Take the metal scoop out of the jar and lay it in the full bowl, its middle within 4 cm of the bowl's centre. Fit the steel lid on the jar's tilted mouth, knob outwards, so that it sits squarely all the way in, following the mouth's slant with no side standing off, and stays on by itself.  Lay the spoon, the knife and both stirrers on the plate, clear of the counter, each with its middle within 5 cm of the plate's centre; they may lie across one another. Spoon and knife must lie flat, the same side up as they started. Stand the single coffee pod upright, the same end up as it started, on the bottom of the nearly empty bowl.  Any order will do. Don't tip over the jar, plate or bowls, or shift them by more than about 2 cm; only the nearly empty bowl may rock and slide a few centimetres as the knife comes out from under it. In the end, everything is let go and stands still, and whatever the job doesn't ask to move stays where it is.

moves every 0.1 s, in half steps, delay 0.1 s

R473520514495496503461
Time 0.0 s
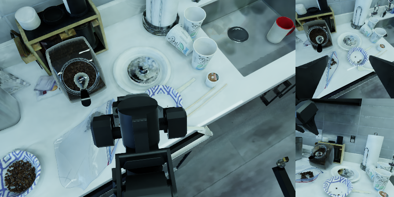C565 R492622301490564576599500513086

R446538525492492506461
R419560539487490510474
R406566545486488511500
R400572547484486513511
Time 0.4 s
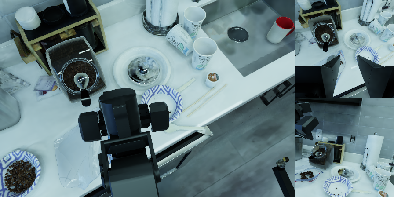C565 R478632308481569570598507520049

R400570547483486514500
R404566545484488513500
R410560543486488511500
R429546533490490510500
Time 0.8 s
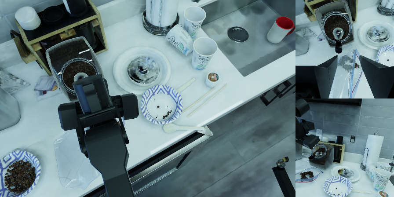C565 R461645316471574561595516526045

R447534524492492506500
R474518513497496503500
R492506504
R499500502
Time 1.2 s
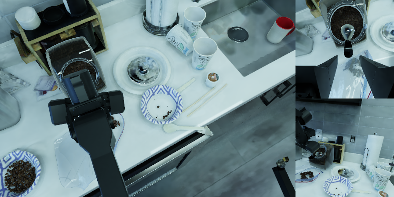C565 R452651320466576556593521529045

hold
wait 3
R493522512
R485548521
R482564529
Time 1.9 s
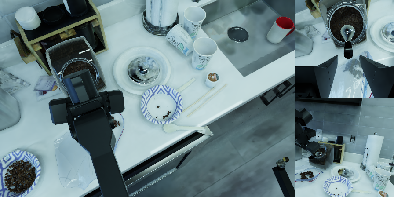C565 R451654321465575556593521529045

R479566532
R483552527
R486540520
R494518511
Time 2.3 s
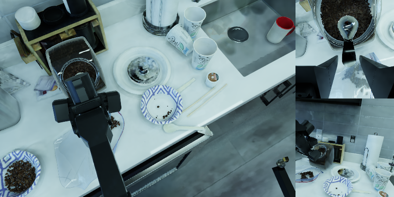C565 R448665327465575556593521529045

R497508503
hold
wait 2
R500502500500498500495
R500502500500498500495
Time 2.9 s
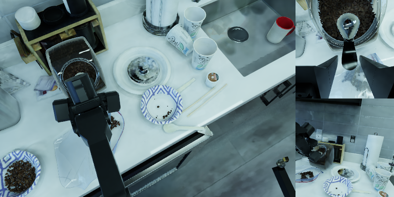C565 R447667328465575556593521529044

R500500500500500500490
R502500501500500500490
R500500500500500500490
R498500499500500500490
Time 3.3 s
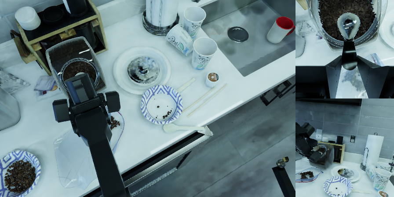C565 R447667328465575556593521529028

R500500500500500500495
R506480487500500500495
R508460471500500500490
R515440437500500500495
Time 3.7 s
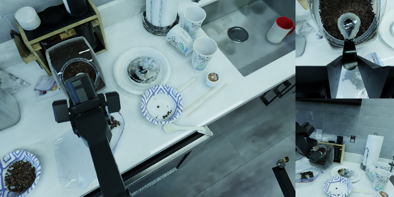C565 R448664325465576555593521529026

R520428413500498500495
R486452401500488497495
R449480399498480493505
R418506402498472490500
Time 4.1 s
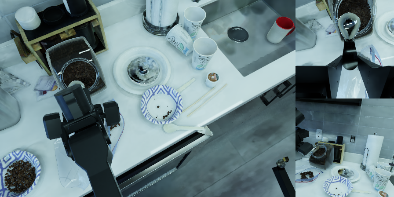C565 R447654309463576554592520534026

R410514408499470489500
R404516411499470489500
R406518413499470489500
R407518411499470489500
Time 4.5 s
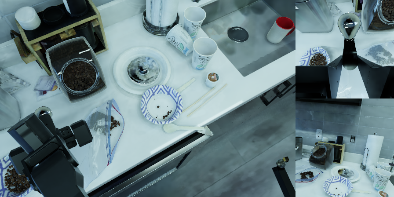C565 R429656291459580545584514553026

R406518410499470489500
R406524413500470490500
R409530415500470490500
R430548435499476492500
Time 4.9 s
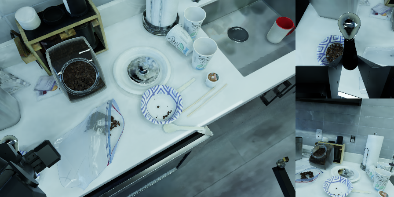C565 R410661273457583535572508569026

R447562454499484494500
R475562480500492497500
R489550491
R498522499
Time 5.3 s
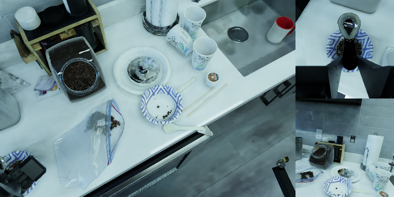C565 R402673265457585530565506576026

R500506500
hold
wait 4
R502526501
R505554504
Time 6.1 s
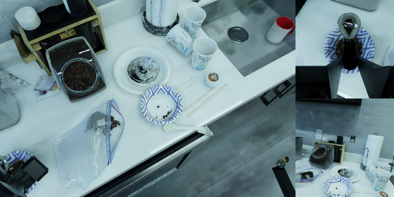C565 R402675265456585530565506576026

R505562504
R502550501
R500526500
R500510500
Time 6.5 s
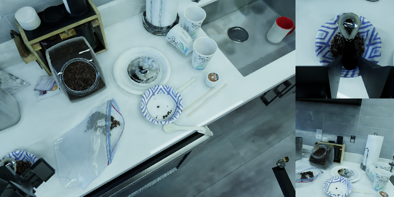C565 R403685266456585531565506576026

hold
hold
R500500500500502500519
R500500500500502500519
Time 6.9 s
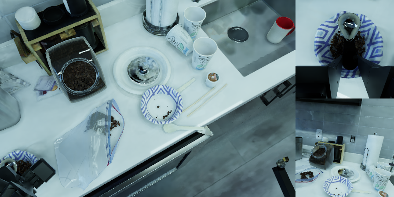C565 R403686266456585531565506576029

R500500500500500500513
hold
hold
hold
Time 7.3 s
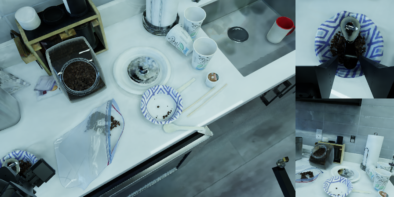C565 R402686266456585531565506576043

hold
hold
R500470500500500500521
R503440500500500500521
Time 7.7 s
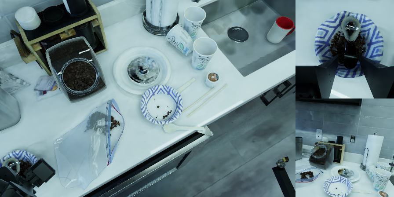C565 R402685266457585531565506576049

R509398508500502500510
R519378515501504498500
R546394545504512501500
R571424571506516502500
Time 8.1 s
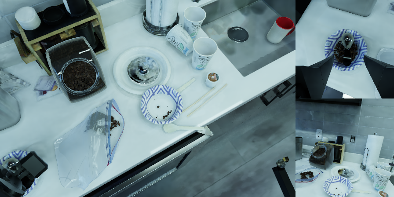C565 R405665268457584532567506574063

R587466592509520502500
R594486597509522502500
R597500600507524504500
R597500600507524504500
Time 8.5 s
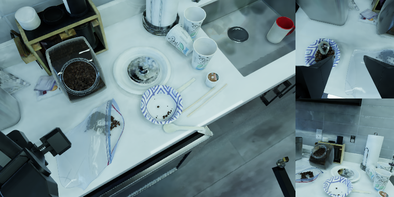C565 R422658286461582543577503564063

R595502599509522502500
R596502597509522502500
R602504594506524502500
R604504591506526502500
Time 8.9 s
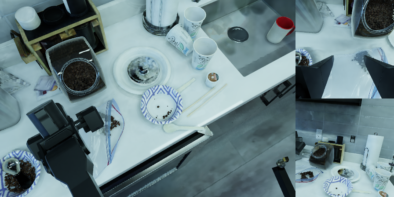C565 R442658306467578553586501551063

R608508586506528502500
R612510581506528502500
R617514572503528500500
R622516566501528498500
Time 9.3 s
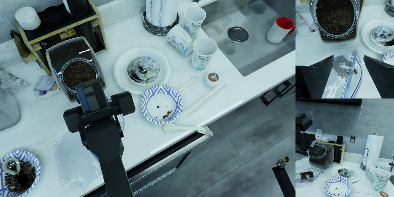C565 R464660323477576561594501533063

R620516565502530501500
R618520568502530501500
R596526589500524500500
R576528606500520500500
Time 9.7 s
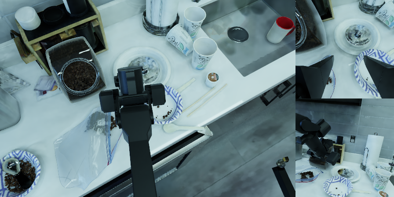C565 R490664339492575565599501512063

R537526610500512500500
R513526607
R498518581
R497514557
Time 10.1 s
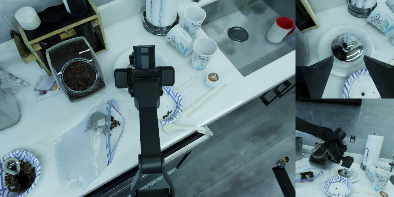C565 R494670359495575565600501507063

R498508527
R498502509
hold
hold
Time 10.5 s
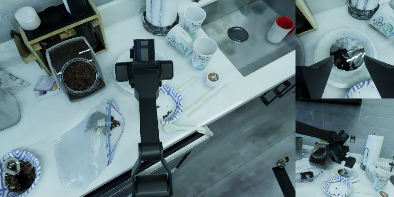C565 R494671363495576565600501507063

hold
R500520518
R498540534
R497552544
R496554546
R496542536
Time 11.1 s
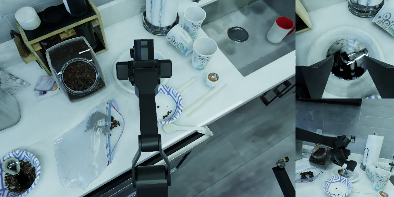C565 R494679369495576565600501507063

R500532526
R501514514
R498504506
hold
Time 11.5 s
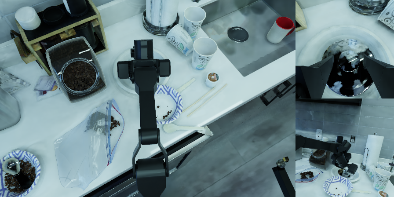C565 R493685374495576565600501507063

hold
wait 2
R503500500503500500460
R502500501503500500460
R500502500500500500460
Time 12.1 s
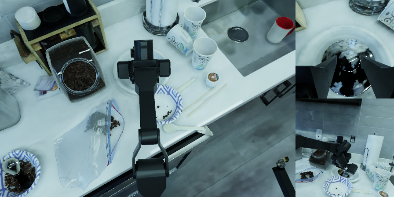C565 R493685374495575566600501507037

R500500500500500500464
R498500499500500500464
R500500500500500500464
hold
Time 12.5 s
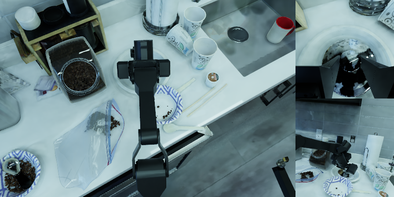C565 R493685374495575566600501507037

hold
R500470487
R500444474
R499410448509496502490
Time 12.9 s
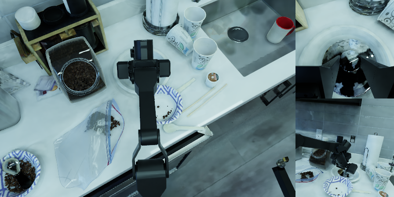C565 R493682372495576565600501507037

R500392428515494504490
R498396405528488507490
R492408393534482509490
R476418390542478511490
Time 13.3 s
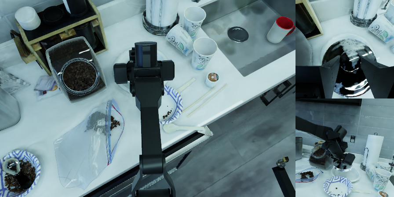C565 R493662357489566574599503512037

R460420395545478514490
R423432411550476515490
R395444427553474515490
R373466450550474515490
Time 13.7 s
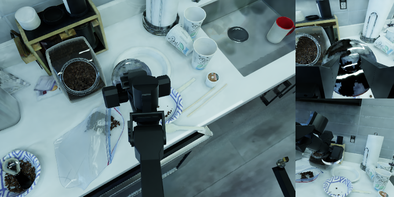C565 R479645336468533589595505532037

R366474465545476514490
R372488480541480513490
R385496489540484512490
R427512504528490510490
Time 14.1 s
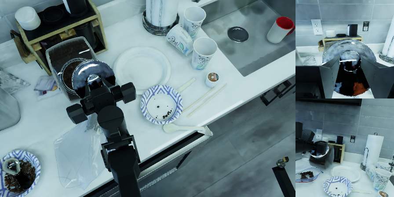C565 R456642332454505589589502546037

R460522517518496507490
R487518515507500504490
R495506506
hold
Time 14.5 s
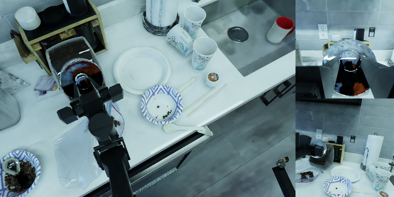C565 R448646334452493587588500548037

hold
hold
R495504509498500499490
R489514520496500499490
R490518518
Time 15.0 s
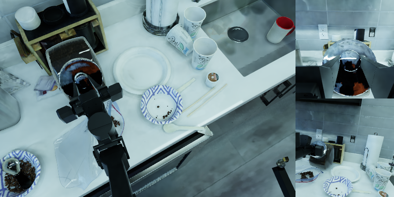C565 R448646335452494587588500548037

R494518511
R494514511495500496490
R493510515493500496490
R492508516493500496490
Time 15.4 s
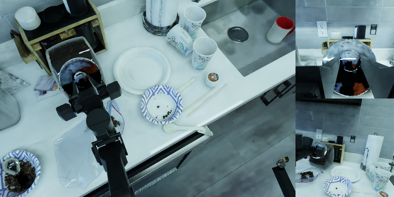C565 R446649337452497587588500548037

R493508518494500498490
R497504510
hold
hold
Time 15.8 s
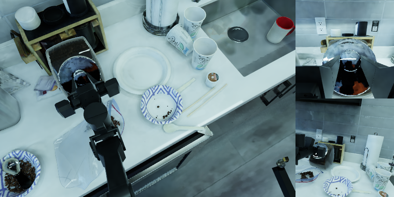C565 R445650340452500587587501548037

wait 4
R500502500500500500527
R500500500500500500527
R499500502500500500525
R500498500500500500506
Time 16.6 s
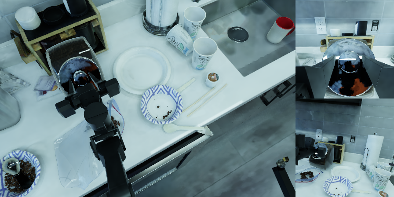C565 R445650340452501588588501548065

hold
hold
hold
R512492476495500496506
R524484452489500494506
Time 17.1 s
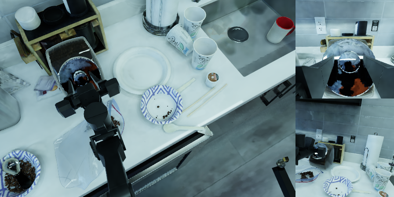C565 R445650339452501588588501548062

R559484434478506492500
R587484429469510490500
R613504463468520492500
R625520502471526497500
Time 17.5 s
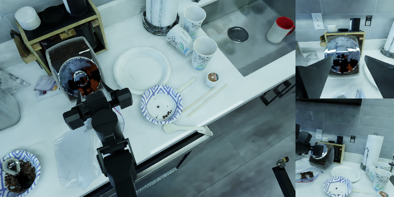C565 R461647327458520589591503542067

R630530521473530498500
R632524522473530498500
R629526523473530498500
R629528523473530498500
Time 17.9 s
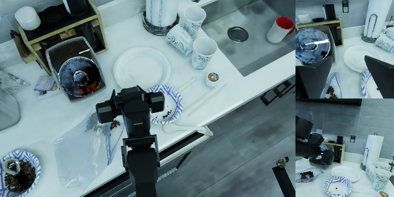C565 R488652331478537590598508520067

R629528523473530498500
R630528521473530498500
R630526521473530498500
R630528521473530498500
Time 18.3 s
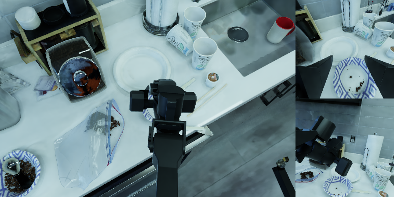C565 R510657335495552585600510500067

R632526522474530497500
R630528521473530496500
R629530526474530497500
R625532530474530500500
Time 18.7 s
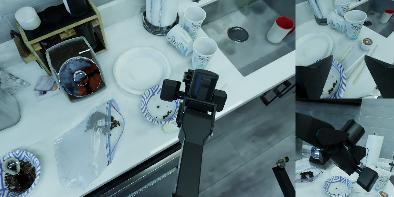C565 R536663340513567573597505478067

R598540544482520500500
R571546555488512498500
R539540550496506499500
R520528539
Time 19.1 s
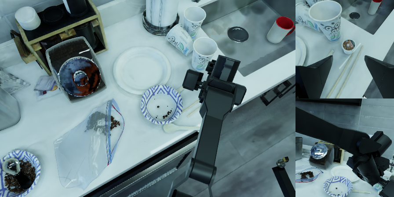C565 R554671348522575562594502466067

R509512520
R504502508
hold
hold
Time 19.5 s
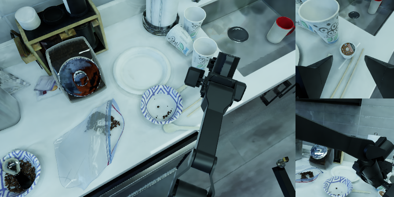C565 R556674352522575562594501465067

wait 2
R507518514
R513534529
R515544535
R514544537
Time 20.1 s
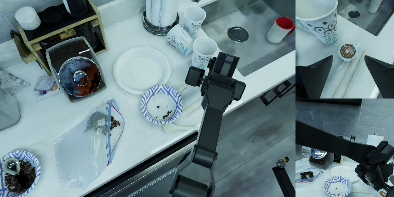C565 R558679356522576562594501465067

R510532532
R508526525
R504514514
R502504504
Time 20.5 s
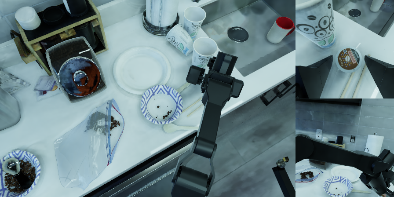C565 R560686361522576562594501465067

hold
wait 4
R500500500500500500495
R500502500500500500495
R500500500500500500492
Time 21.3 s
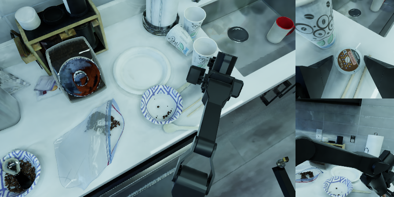C565 R560686361522576562594501465061

R500500500500500500492
R500500500500500500492
R499500502500500500492
R500500500500500500492
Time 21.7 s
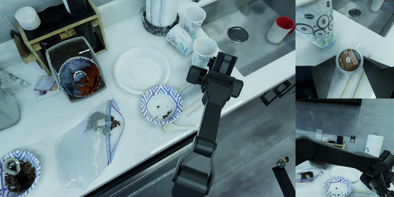C565 R560686361522576562594501465048

R500500500500500500492
R500502500500500500492
R500502500500500500495
R500500500500500500495
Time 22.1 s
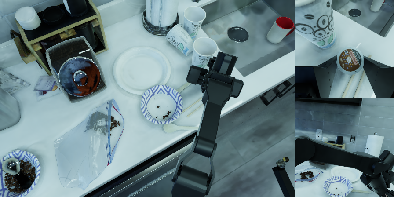C565 R560686361522575562594501465045

R495478488500500500506
R490454474
R476426457500496500500
R465408445501494498500
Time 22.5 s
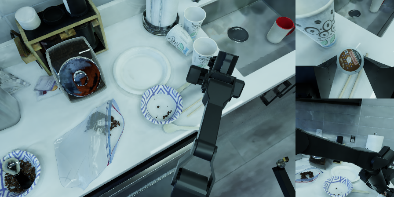C565 R558678357522576562594501465045

R433424440500482500500
R409444441500470500500
R390474448498462499500
R383488453498458499500
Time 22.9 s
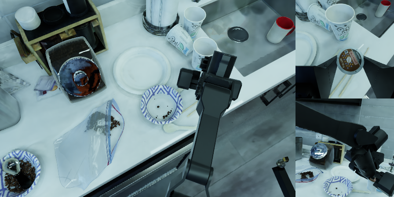C565 R545666347513575564598501479045

R381496456501456498500
R381500456500456500500
R401520463500464500500
R420536471500472500500
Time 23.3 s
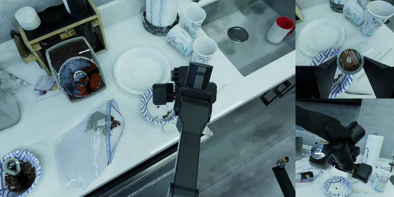C565 R521665338494575566600501508045

R459544484500486500500
R485540496
R500520500
R500506500
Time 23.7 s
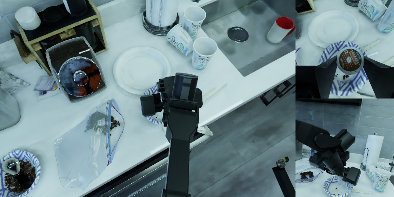C565 R514672335487575565598501517045

R500498500
hold
R502520501
R502540501
R503554500
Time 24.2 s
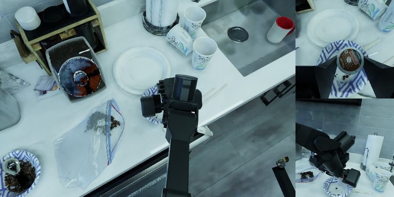C565 R514675335488575565598501517045

R500552500
R502538501
R500526500
R502510501
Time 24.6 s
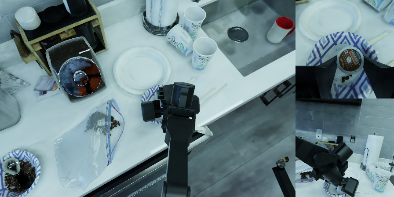C565 R514684335488575565599501517045

R500504500
hold
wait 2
R500500500500498500516
R498498499500498500516
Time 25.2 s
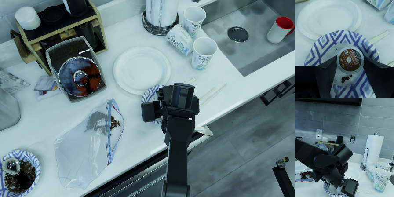C565 R514684335488575565599502517047

R500498500500500500510
hold
hold
hold
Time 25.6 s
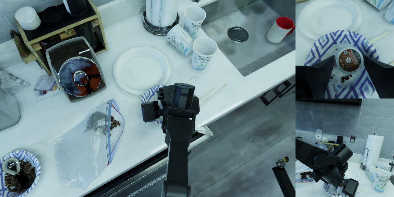C565 R514684335487575565598501517058

hold
R500476490
R504448480
R518430466497520503500
R531426456493542505500
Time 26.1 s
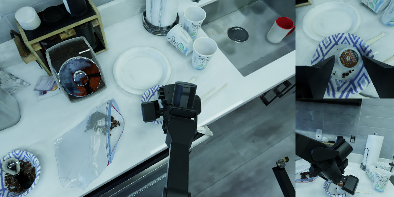C565 R515676331489575565599502515058

R543452460491562508500
R545480470490570510500
R547500477490572510500
R546504478490572510500
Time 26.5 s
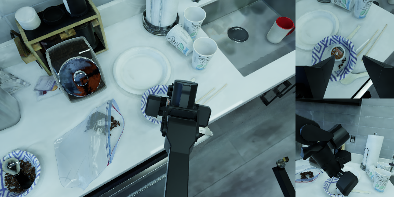C565 R523670326511579560596506474058

R548506480490574510500
R546506478490574510500
R546506478490572510500
R545510477490572510500
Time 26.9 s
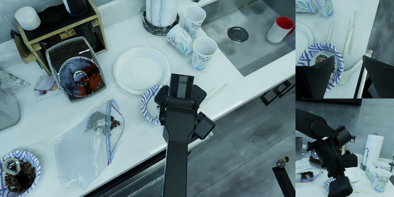C565 R533671321535585539567507426058

R545514477488574511500
R545516477490574510500
R541526482492566509500
R535536485492558509500
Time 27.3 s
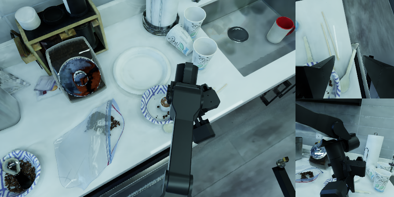C565 R541673317543589515528503404058

R521540494495534506500
R508538499496516502500
R502524501
R500510500
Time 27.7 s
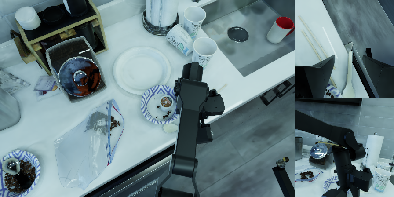C565 R545681316542591502506499400058

hold
hold
R505518494501502498467
R509536489501506498467
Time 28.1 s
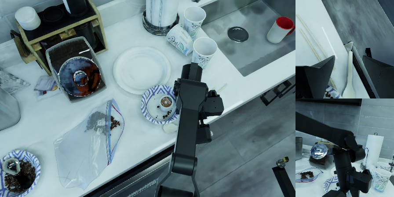C565 R545682315542591502506500400046

R508550491500506500480
R507550495
R501540498500502500507
R500528500
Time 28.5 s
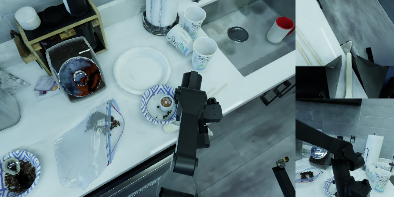C565 R546691314542591501503500400024

R500512500
R501506498
hold
hold
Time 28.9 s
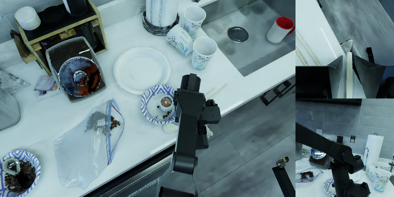C565 R546692314543590502503500400024

R500502500500500500495
R500504500500500500495
R500502500500500500490
R498502499499500502493
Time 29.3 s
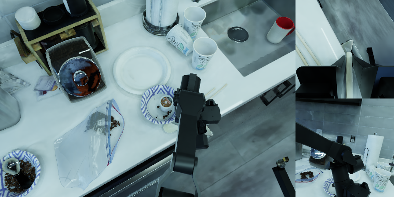C565 R546692314543590502503501400015

R500502500499500502492
R500500500500500500495
R500502500500500500495
R500502500500500500495
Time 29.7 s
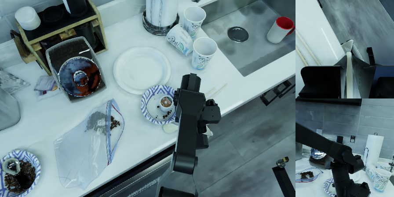C565 R546692314543590502503501400008

R510482482500500500505
R519460464
R509414476501496498500
R492376501504490498500
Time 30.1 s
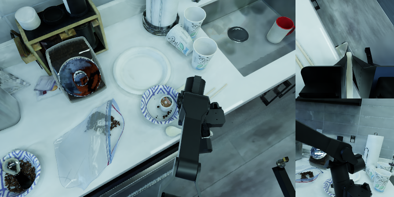C565 R548688310542591501502500400008

R453390544511464493500
R427424570516442487500
R408460593520428482500
R406472593521428481500
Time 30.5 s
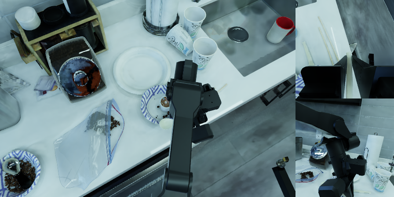C565 R536669321544587524537507407008

R406476593521428481500
R403476594521426481500
R401474595522424482500
R401474595522424482500
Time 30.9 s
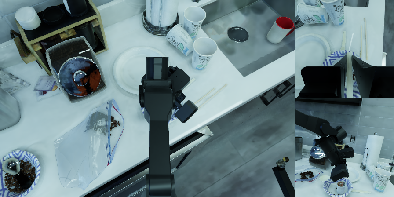C565 R519666338535578552574511434008

R401476592522426482500
R400474591522426482500
R401478595522426482500
R403482599522428482500
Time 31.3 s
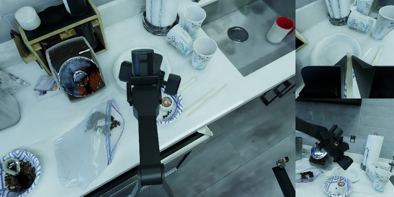C565 R499663356509566575598508481008

R424508596516448487500
R445528589510466490500
R471532567505484497500
R486526545503494500500
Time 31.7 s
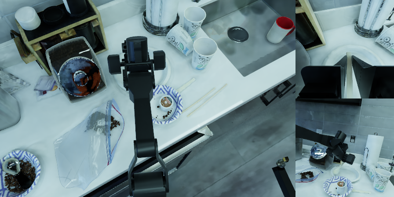C565 R486668374488560579599501515008

R495508522
R498498506
R497492500
R499492502
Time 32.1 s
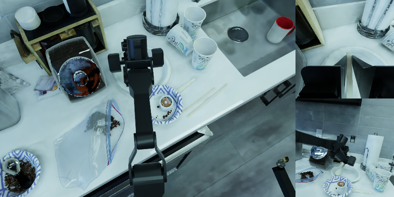C565 R485672378486560579599501516008

R500492503
R499490502
R498494499
hold
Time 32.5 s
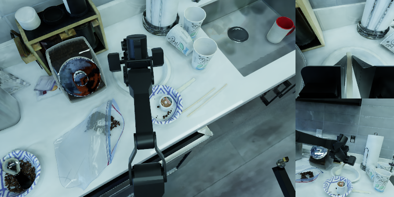C565 R485671379486559579599501516008

hold
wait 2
R500520510
R500542518503500500500
R500556518
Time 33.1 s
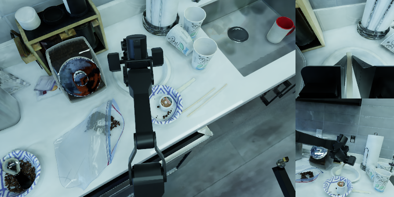C565 R485674380486558580599501516008

R499554514
R499546514
R497550516
R497548513
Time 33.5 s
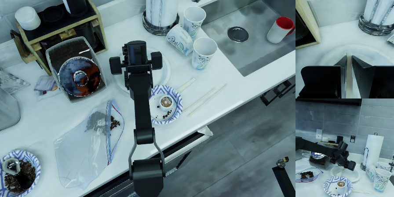C565 R485683383486558580599501516008

R500542510
R501526506
R500514503
hold
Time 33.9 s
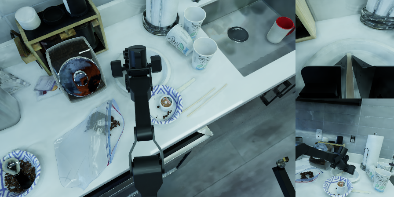C565 R484689384486558580599501516007

hold
hold
R501502498499500502516
R501500498500500500516
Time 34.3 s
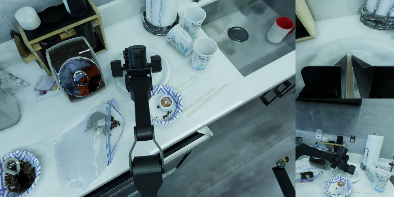C565 R484689384486558580599501516009

R500500500500500500511
hold
hold
hold
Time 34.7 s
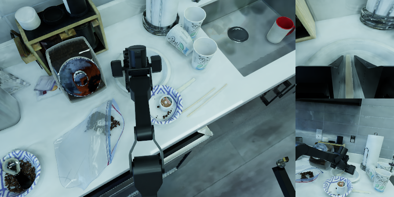C565 R485689384486558580599501516021

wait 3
R501476483
R504454467
R523426447497508500500
R542412433496516502500
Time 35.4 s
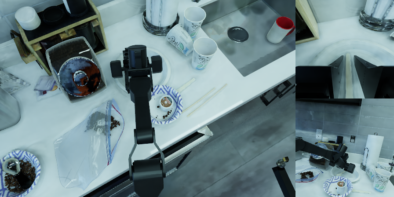C565 R485683380487559580599501516021

R582438441488538505500
R613468453481556508500
R631492463478566508500
R632498466478566508500
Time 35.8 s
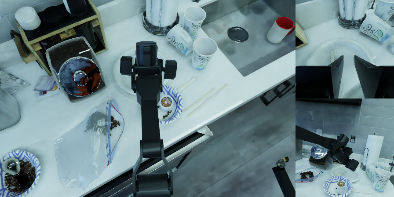C565 R502672369507566575599504487021

R633498467481566508500
R632502466482566509500
R611520472489554507500
R591538477495544503500
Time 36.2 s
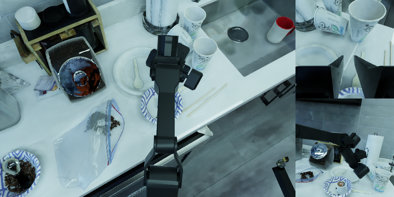C565 R529672363534575556583504444021

R547548490496524502500
R517546498493512502500
R500524503
R500506503
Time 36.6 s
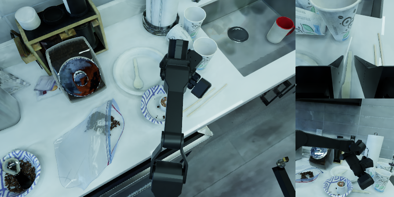C565 R537681361542578547573502432021

hold
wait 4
R503518500499508502500
R508538496499516502500
R508550496496516502500
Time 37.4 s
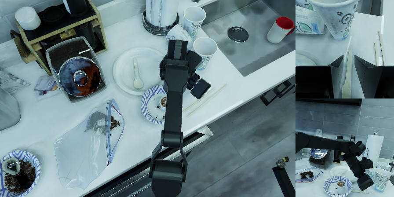C565 R538683360543578545570502429021

R507554498495512503500
R502540501496504502500
R502526501
R500512500
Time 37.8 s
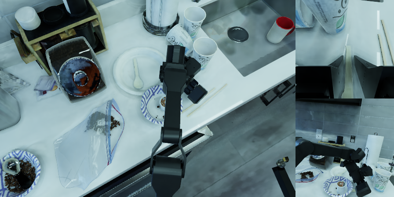C565 R539692360545580540565501424021

R501504498
R501504498
R501504498
hold
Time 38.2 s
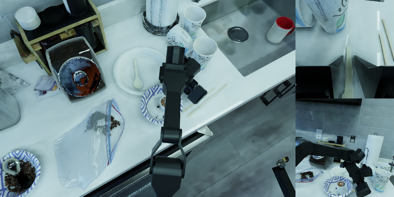C565 R539692360545580540565501424021

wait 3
R498502499500500500495
R497500500500500500495
R500500500500500500490
R499498502500500500494
R500500500500500500495
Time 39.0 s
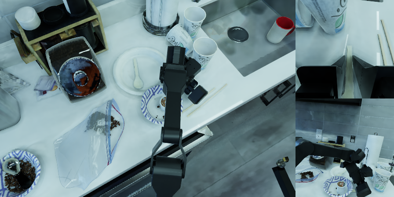C565 R539692360546580540565501424011

R499500502500500500495
R498502499500500500495
R500498500500500500495
R499488502507498498505
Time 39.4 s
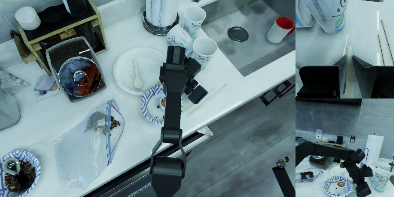C565 R539692360546579540565501424010

R495478503514494496500
R495474503515494494500
R496472505514494493500
R520474511512498492500
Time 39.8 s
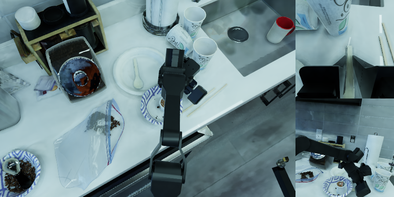C565 R538689360546575547568505427010

R544478518510500490500
R567472526509502489500
R577468526506502489500
R560436513506502492500
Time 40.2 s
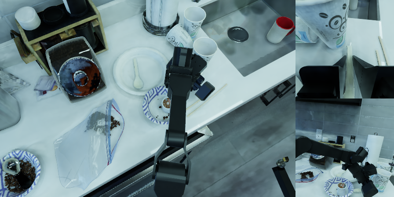C565 R547685365550569552569505428010

R541404495508500494500
R497388482507488495500
R467386478503478497500
R415436490500458497500
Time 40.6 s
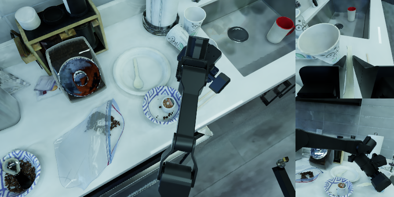C565 R553668364550566556572505430010

R382480502501444496500
R367508508502436494500
R366512509502434494500
R370504507505436494500
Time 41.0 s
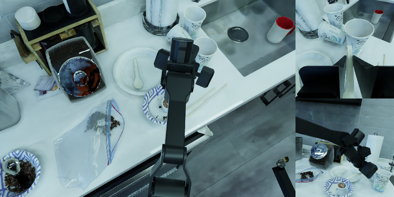C565 R529665364526565572593504463010

R368506506505436494500
R376518525504442495500
R386526544504448495500
R424534564503468497500
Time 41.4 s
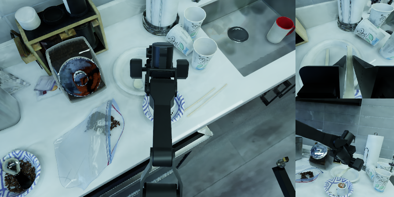C565 R501669369492563578600502509010

R458538574503486500500
R485528563
R492520545
R498506522
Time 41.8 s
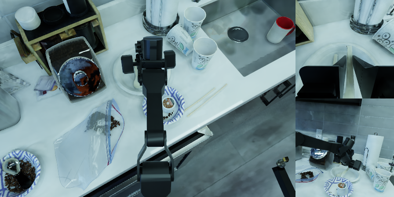C565 R496676380487562577599502516010

R499496507
R502494501
R502494501
R502494501
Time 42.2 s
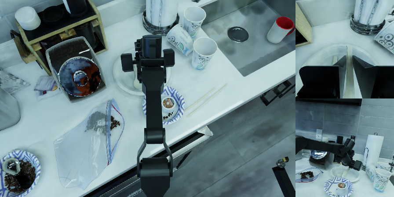C565 R495677382487562577599502516010

R500494500
hold
hold
hold
hold
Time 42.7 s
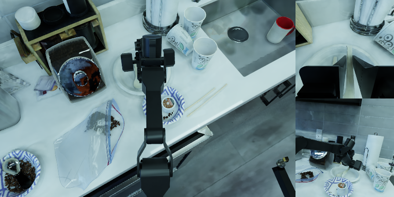C565 R495677382487562577599501515010

hold
R499520504498498499500
R495542509
R494552511
R495550509
R496540507
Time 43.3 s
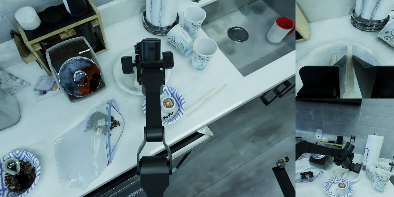C565 R495684383487562577599501516010

R498538506
R499524502
R500512500
hold
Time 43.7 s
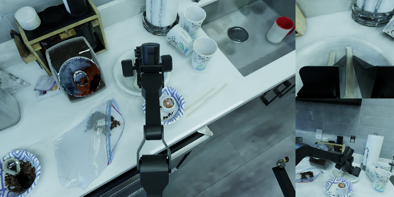C565 R494689384487562577599501516010

hold
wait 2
R498500499497500500514
R500500500498500499512
R500498500500500500508
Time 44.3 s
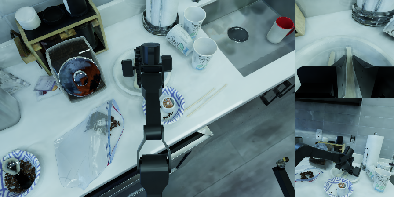C565 R495689384487563577599501516020

hold
hold
hold
hold
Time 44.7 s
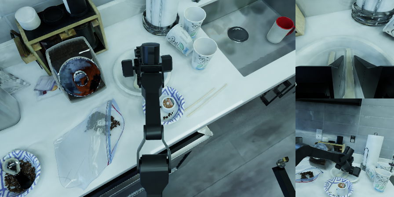C565 R495689384487563577599501516020

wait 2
R504476483
R506446464
R528424438496510502500
R547416420493522502500
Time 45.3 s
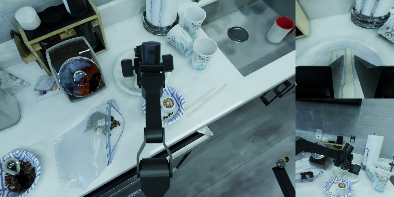C565 R496680378488563576599501515020

R587448416485546506500
R613480422481564510500
R628500426478574511500
R630504426478576511500
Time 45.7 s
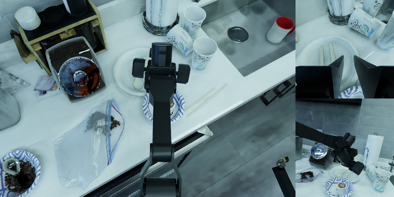C565 R513672364510570570598505481020

R625500426478574511500
R625502426478576511500
R613520435481568508500
R597540445484558507500
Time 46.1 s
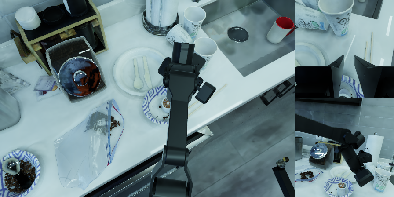C565 R541672347539582543571503430020

R555548470491534505500
R522546492496514502500
R500528503
R499512502
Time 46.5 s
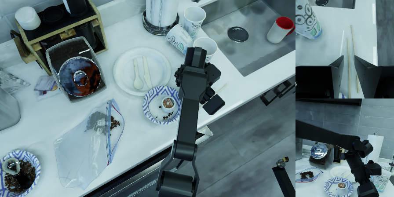C565 R548680344543584533559501420020

hold
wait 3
R495518491490498512500
R491532482481498526500
R491548480479498529500
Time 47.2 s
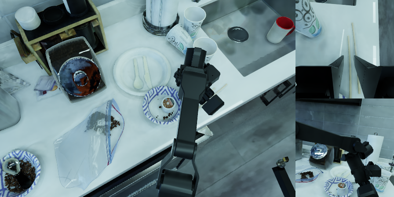C565 R547683342536589528560500420020

R490556481480500525500
R494546492490500512500
R497534497496500505500
R500518500
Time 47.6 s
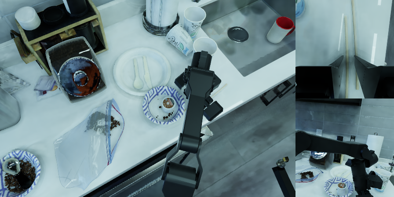C565 R546692340526595520560500420020

R499506502
R498506499
R500504500
R500506500
R500504500
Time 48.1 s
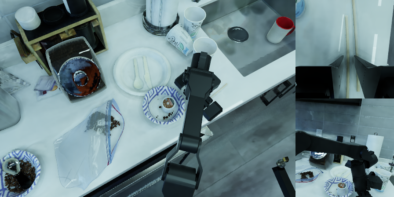C565 R546692340526594520560501420020

hold
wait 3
R501502498500500500495
R498500499500500500495
R498500499500500500491
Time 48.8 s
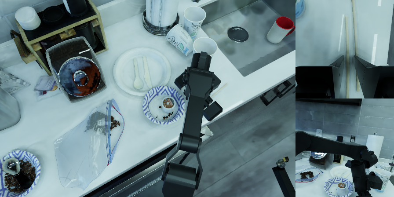C565 R547692340527594520559500420015

R499500502502500501495
R497502500499500502494
R498500499500500500496
hold
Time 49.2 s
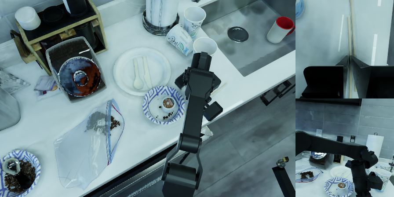C565 R546692340527594520559501420004

hold
R500500500500500500505
hold
R519488505503498500500
R540478512504498498500
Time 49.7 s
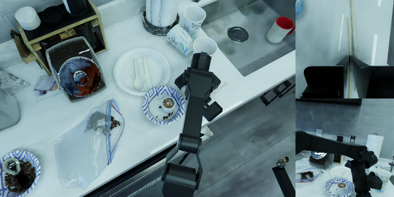C565 R547692340526594521560501420003

R563460502509498495500
R576444492514500493500
R539412490516496493500
R499378494520492491500
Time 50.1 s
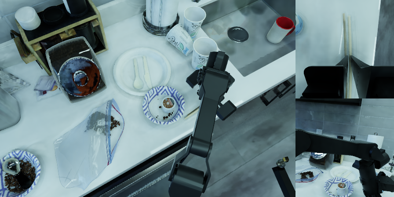C565 R558686340528593526561504421003

R441388512518476491500
R411412523515464491500
R388454535506454492500
R378478542502450494500
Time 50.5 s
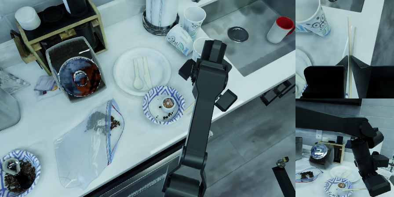C565 R546667343526588540574508434003

R376488544509446492500
R374490544516444490500
R376490544523444488500
R375490542524444489500
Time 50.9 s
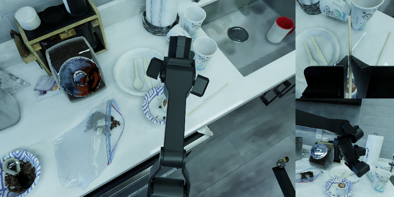C565 R520666351512584553594507467003

R375490545526444490500
R375488548526444490500
R399492560522458492500
R424496567515470494500
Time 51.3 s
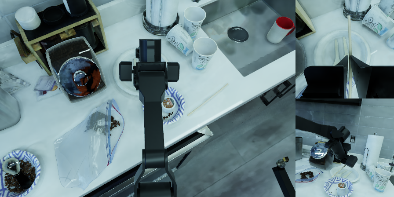C565 R496666361494574567600503506003

R462496559510486498500
R485494547508496499500
R495492525
R498490509
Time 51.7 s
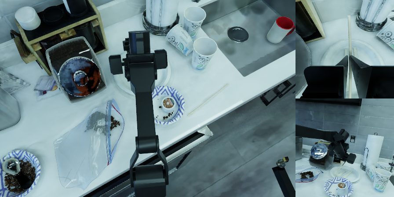C565 R488668371488570570599501516003

R502490501
R502490501
R502490501
R500494500
R500494500
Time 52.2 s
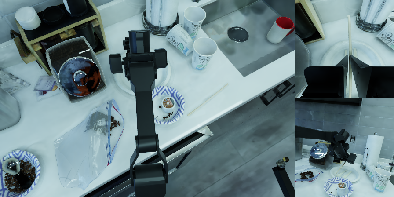C565 R488667372488570571599501516003

hold
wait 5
R502516504
R502530510498500499500
R500532510496500499500
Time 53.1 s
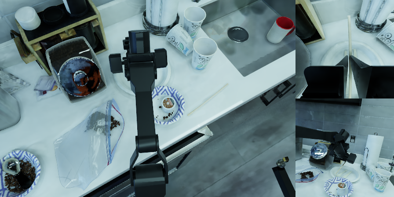C565 R488668372488569571599501516003

R499528507
R500514503
R499506502
hold
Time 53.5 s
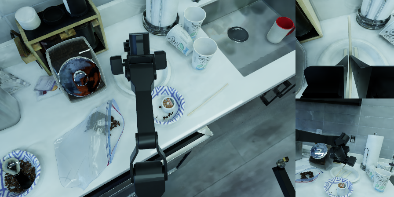C565 R488673373488571570599501515003

hold
hold
R501500498498498499516
R501500498498500499516
R500500500500500500511
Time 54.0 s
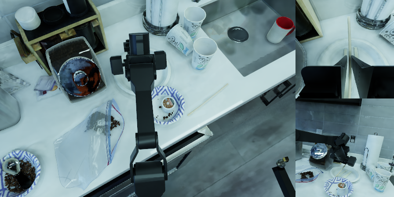C565 R488673373488571569599501516022

hold
hold
hold
hold
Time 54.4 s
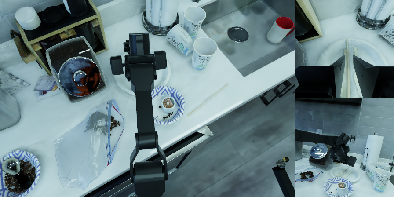C565 R488673373488571570599501516017

R513500469499504502505
R524498437497506500505
R562500421493524502500
R597496422491542505500
R623498432489556507500
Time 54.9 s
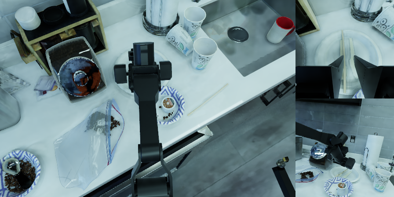C565 R495672361495573568600502505021

R632500443486560507500
R633500448486562507500
R631500447486562507500
R631500447485562506500
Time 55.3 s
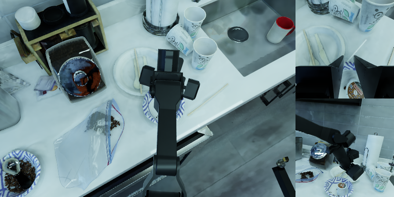C565 R521672350519579558593504464021

R630500449485562506500
R615520454488554505500
R596536462491546505500
R554548482495526503500
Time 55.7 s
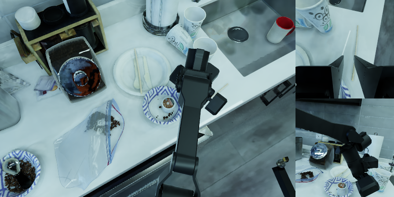C565 R546674340536585539571502430021

R521544496497512500500
R500528503
R499510502
hold
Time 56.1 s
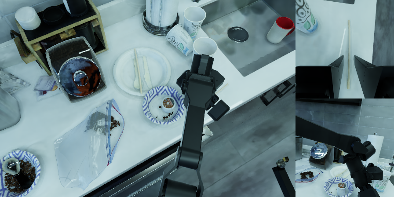C565 R550681339539586534565501424021

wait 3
R506520499501502498500
R513540500503504497500
R513554500
R508554499501502498500
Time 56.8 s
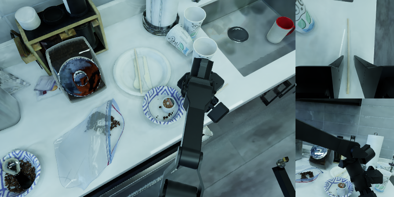C565 R552687339541585534563501423021

R504542498
R503530500
R500514500
R500504500
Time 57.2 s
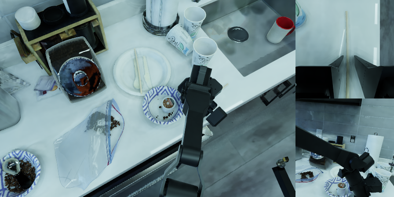C565 R553692339542584535563501422021

R498504499
R498504499
R501506498
R501506498
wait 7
R498502499500500500495
R498500499500500500495
R500500500499500502491
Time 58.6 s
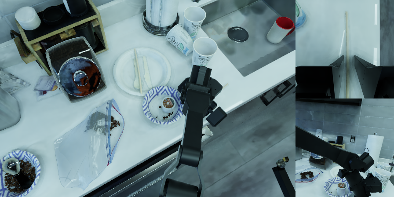C565 R553692338542584535563501422016

R499500502499500502494
R499498502500500500493
R499500502501500498496
hold
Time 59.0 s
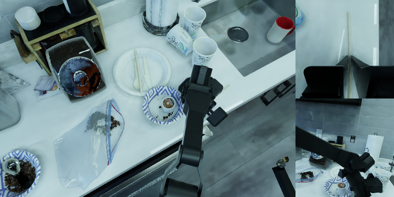C565 R553692338542584534562500422004

hold
R500500500499500502505
R500468500
R498438499
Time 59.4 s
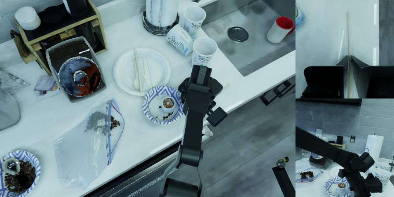C565 R553692338541585533563500422003

R500396497
R501366498
R479362504504492498500
R457374509505482497500
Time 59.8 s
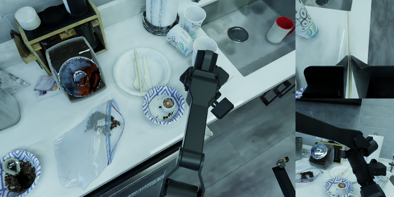C565 R551669339541585535564501423003

R414424520501466498500
R383466529498454499500
R368496532498448499500
R368502532501448498500
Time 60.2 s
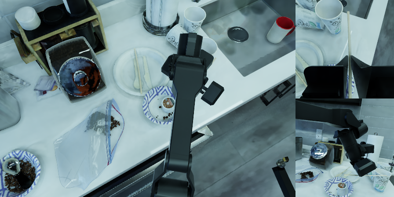C565 R529660344529585544583500445003

R370502533504450498500
R370502533503450500500
R382520543501454498500
R392540553501456498500
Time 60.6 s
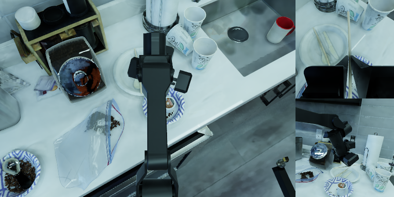C565 R507662350514584552596501473003

R437564557501474498500
R476576558503488500500
R500562544
R503540531
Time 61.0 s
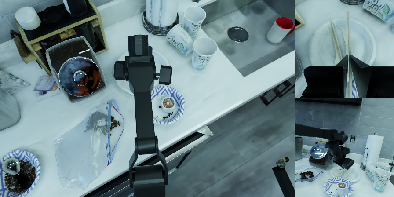C565 R496678361505585553599501489003

R503512515
R502498507
R503492503
R503492503
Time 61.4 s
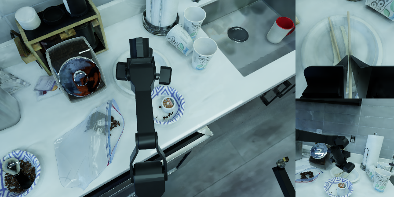C565 R495681363505584554599501489003

R503494503
R502496501
hold
hold
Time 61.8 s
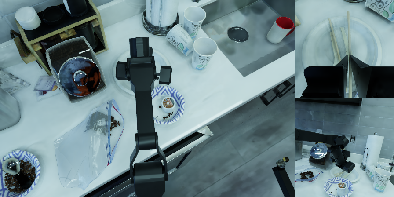C565 R496680363505584554599501489003

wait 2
R501514508
R500526516501500498500
R501530514
R500528510
R502516504
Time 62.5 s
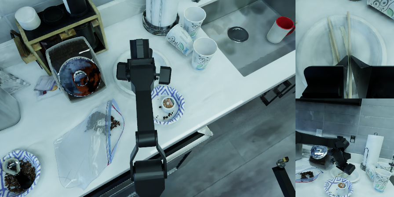C565 R496685366505583555599501490003

R502506501
hold
hold
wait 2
R500500500500500500515
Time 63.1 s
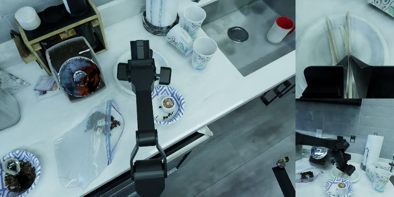C565 R496686366505583555599501490003

R500500500500500500515
R500498500500500500511
hold
hold
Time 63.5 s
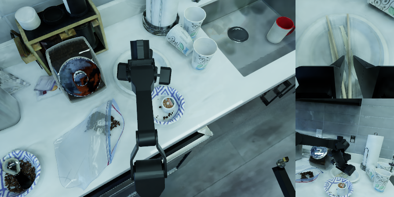C565 R496685366505583555599501490017

hold
hold
R497484485500500500540
R495464468500500500540
R497440443502498501540
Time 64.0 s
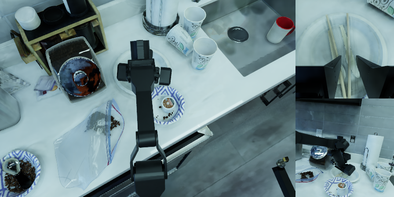C565 R496684364505584555599501490041

R499420429504496501519
R502412422511490499505
R507410423517484498500
R507422431520482498500
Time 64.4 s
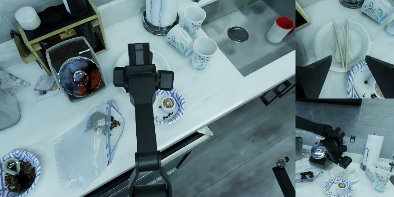C565 R496667350503580559600501494071

R508430439518484500500
R506448455514488501500
R505464468510492500500
R501484486506496499500
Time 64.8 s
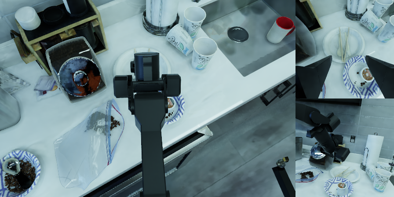C565 R497654340496573568600501504071

R501494496
hold
hold
hold
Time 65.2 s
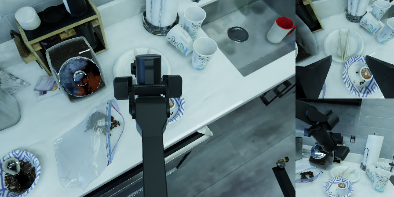C565 R497653339496572570600501505071

hold
hold
hold
hold
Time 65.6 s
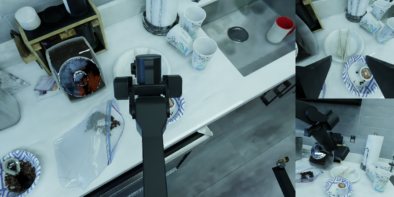C565 R497653339496572570600501505071

hold
hold
hold
hold
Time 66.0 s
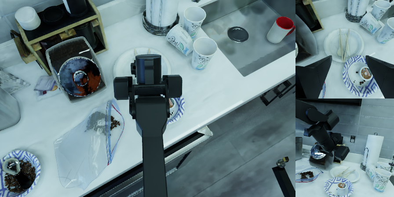C565 R497653339496572570600501505071

hold
hold
hold
hold
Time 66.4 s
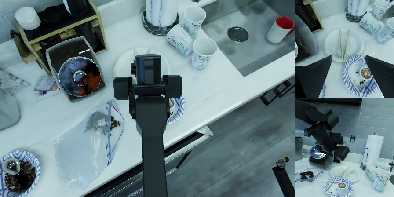C565 R497653339496572570600501505071

done
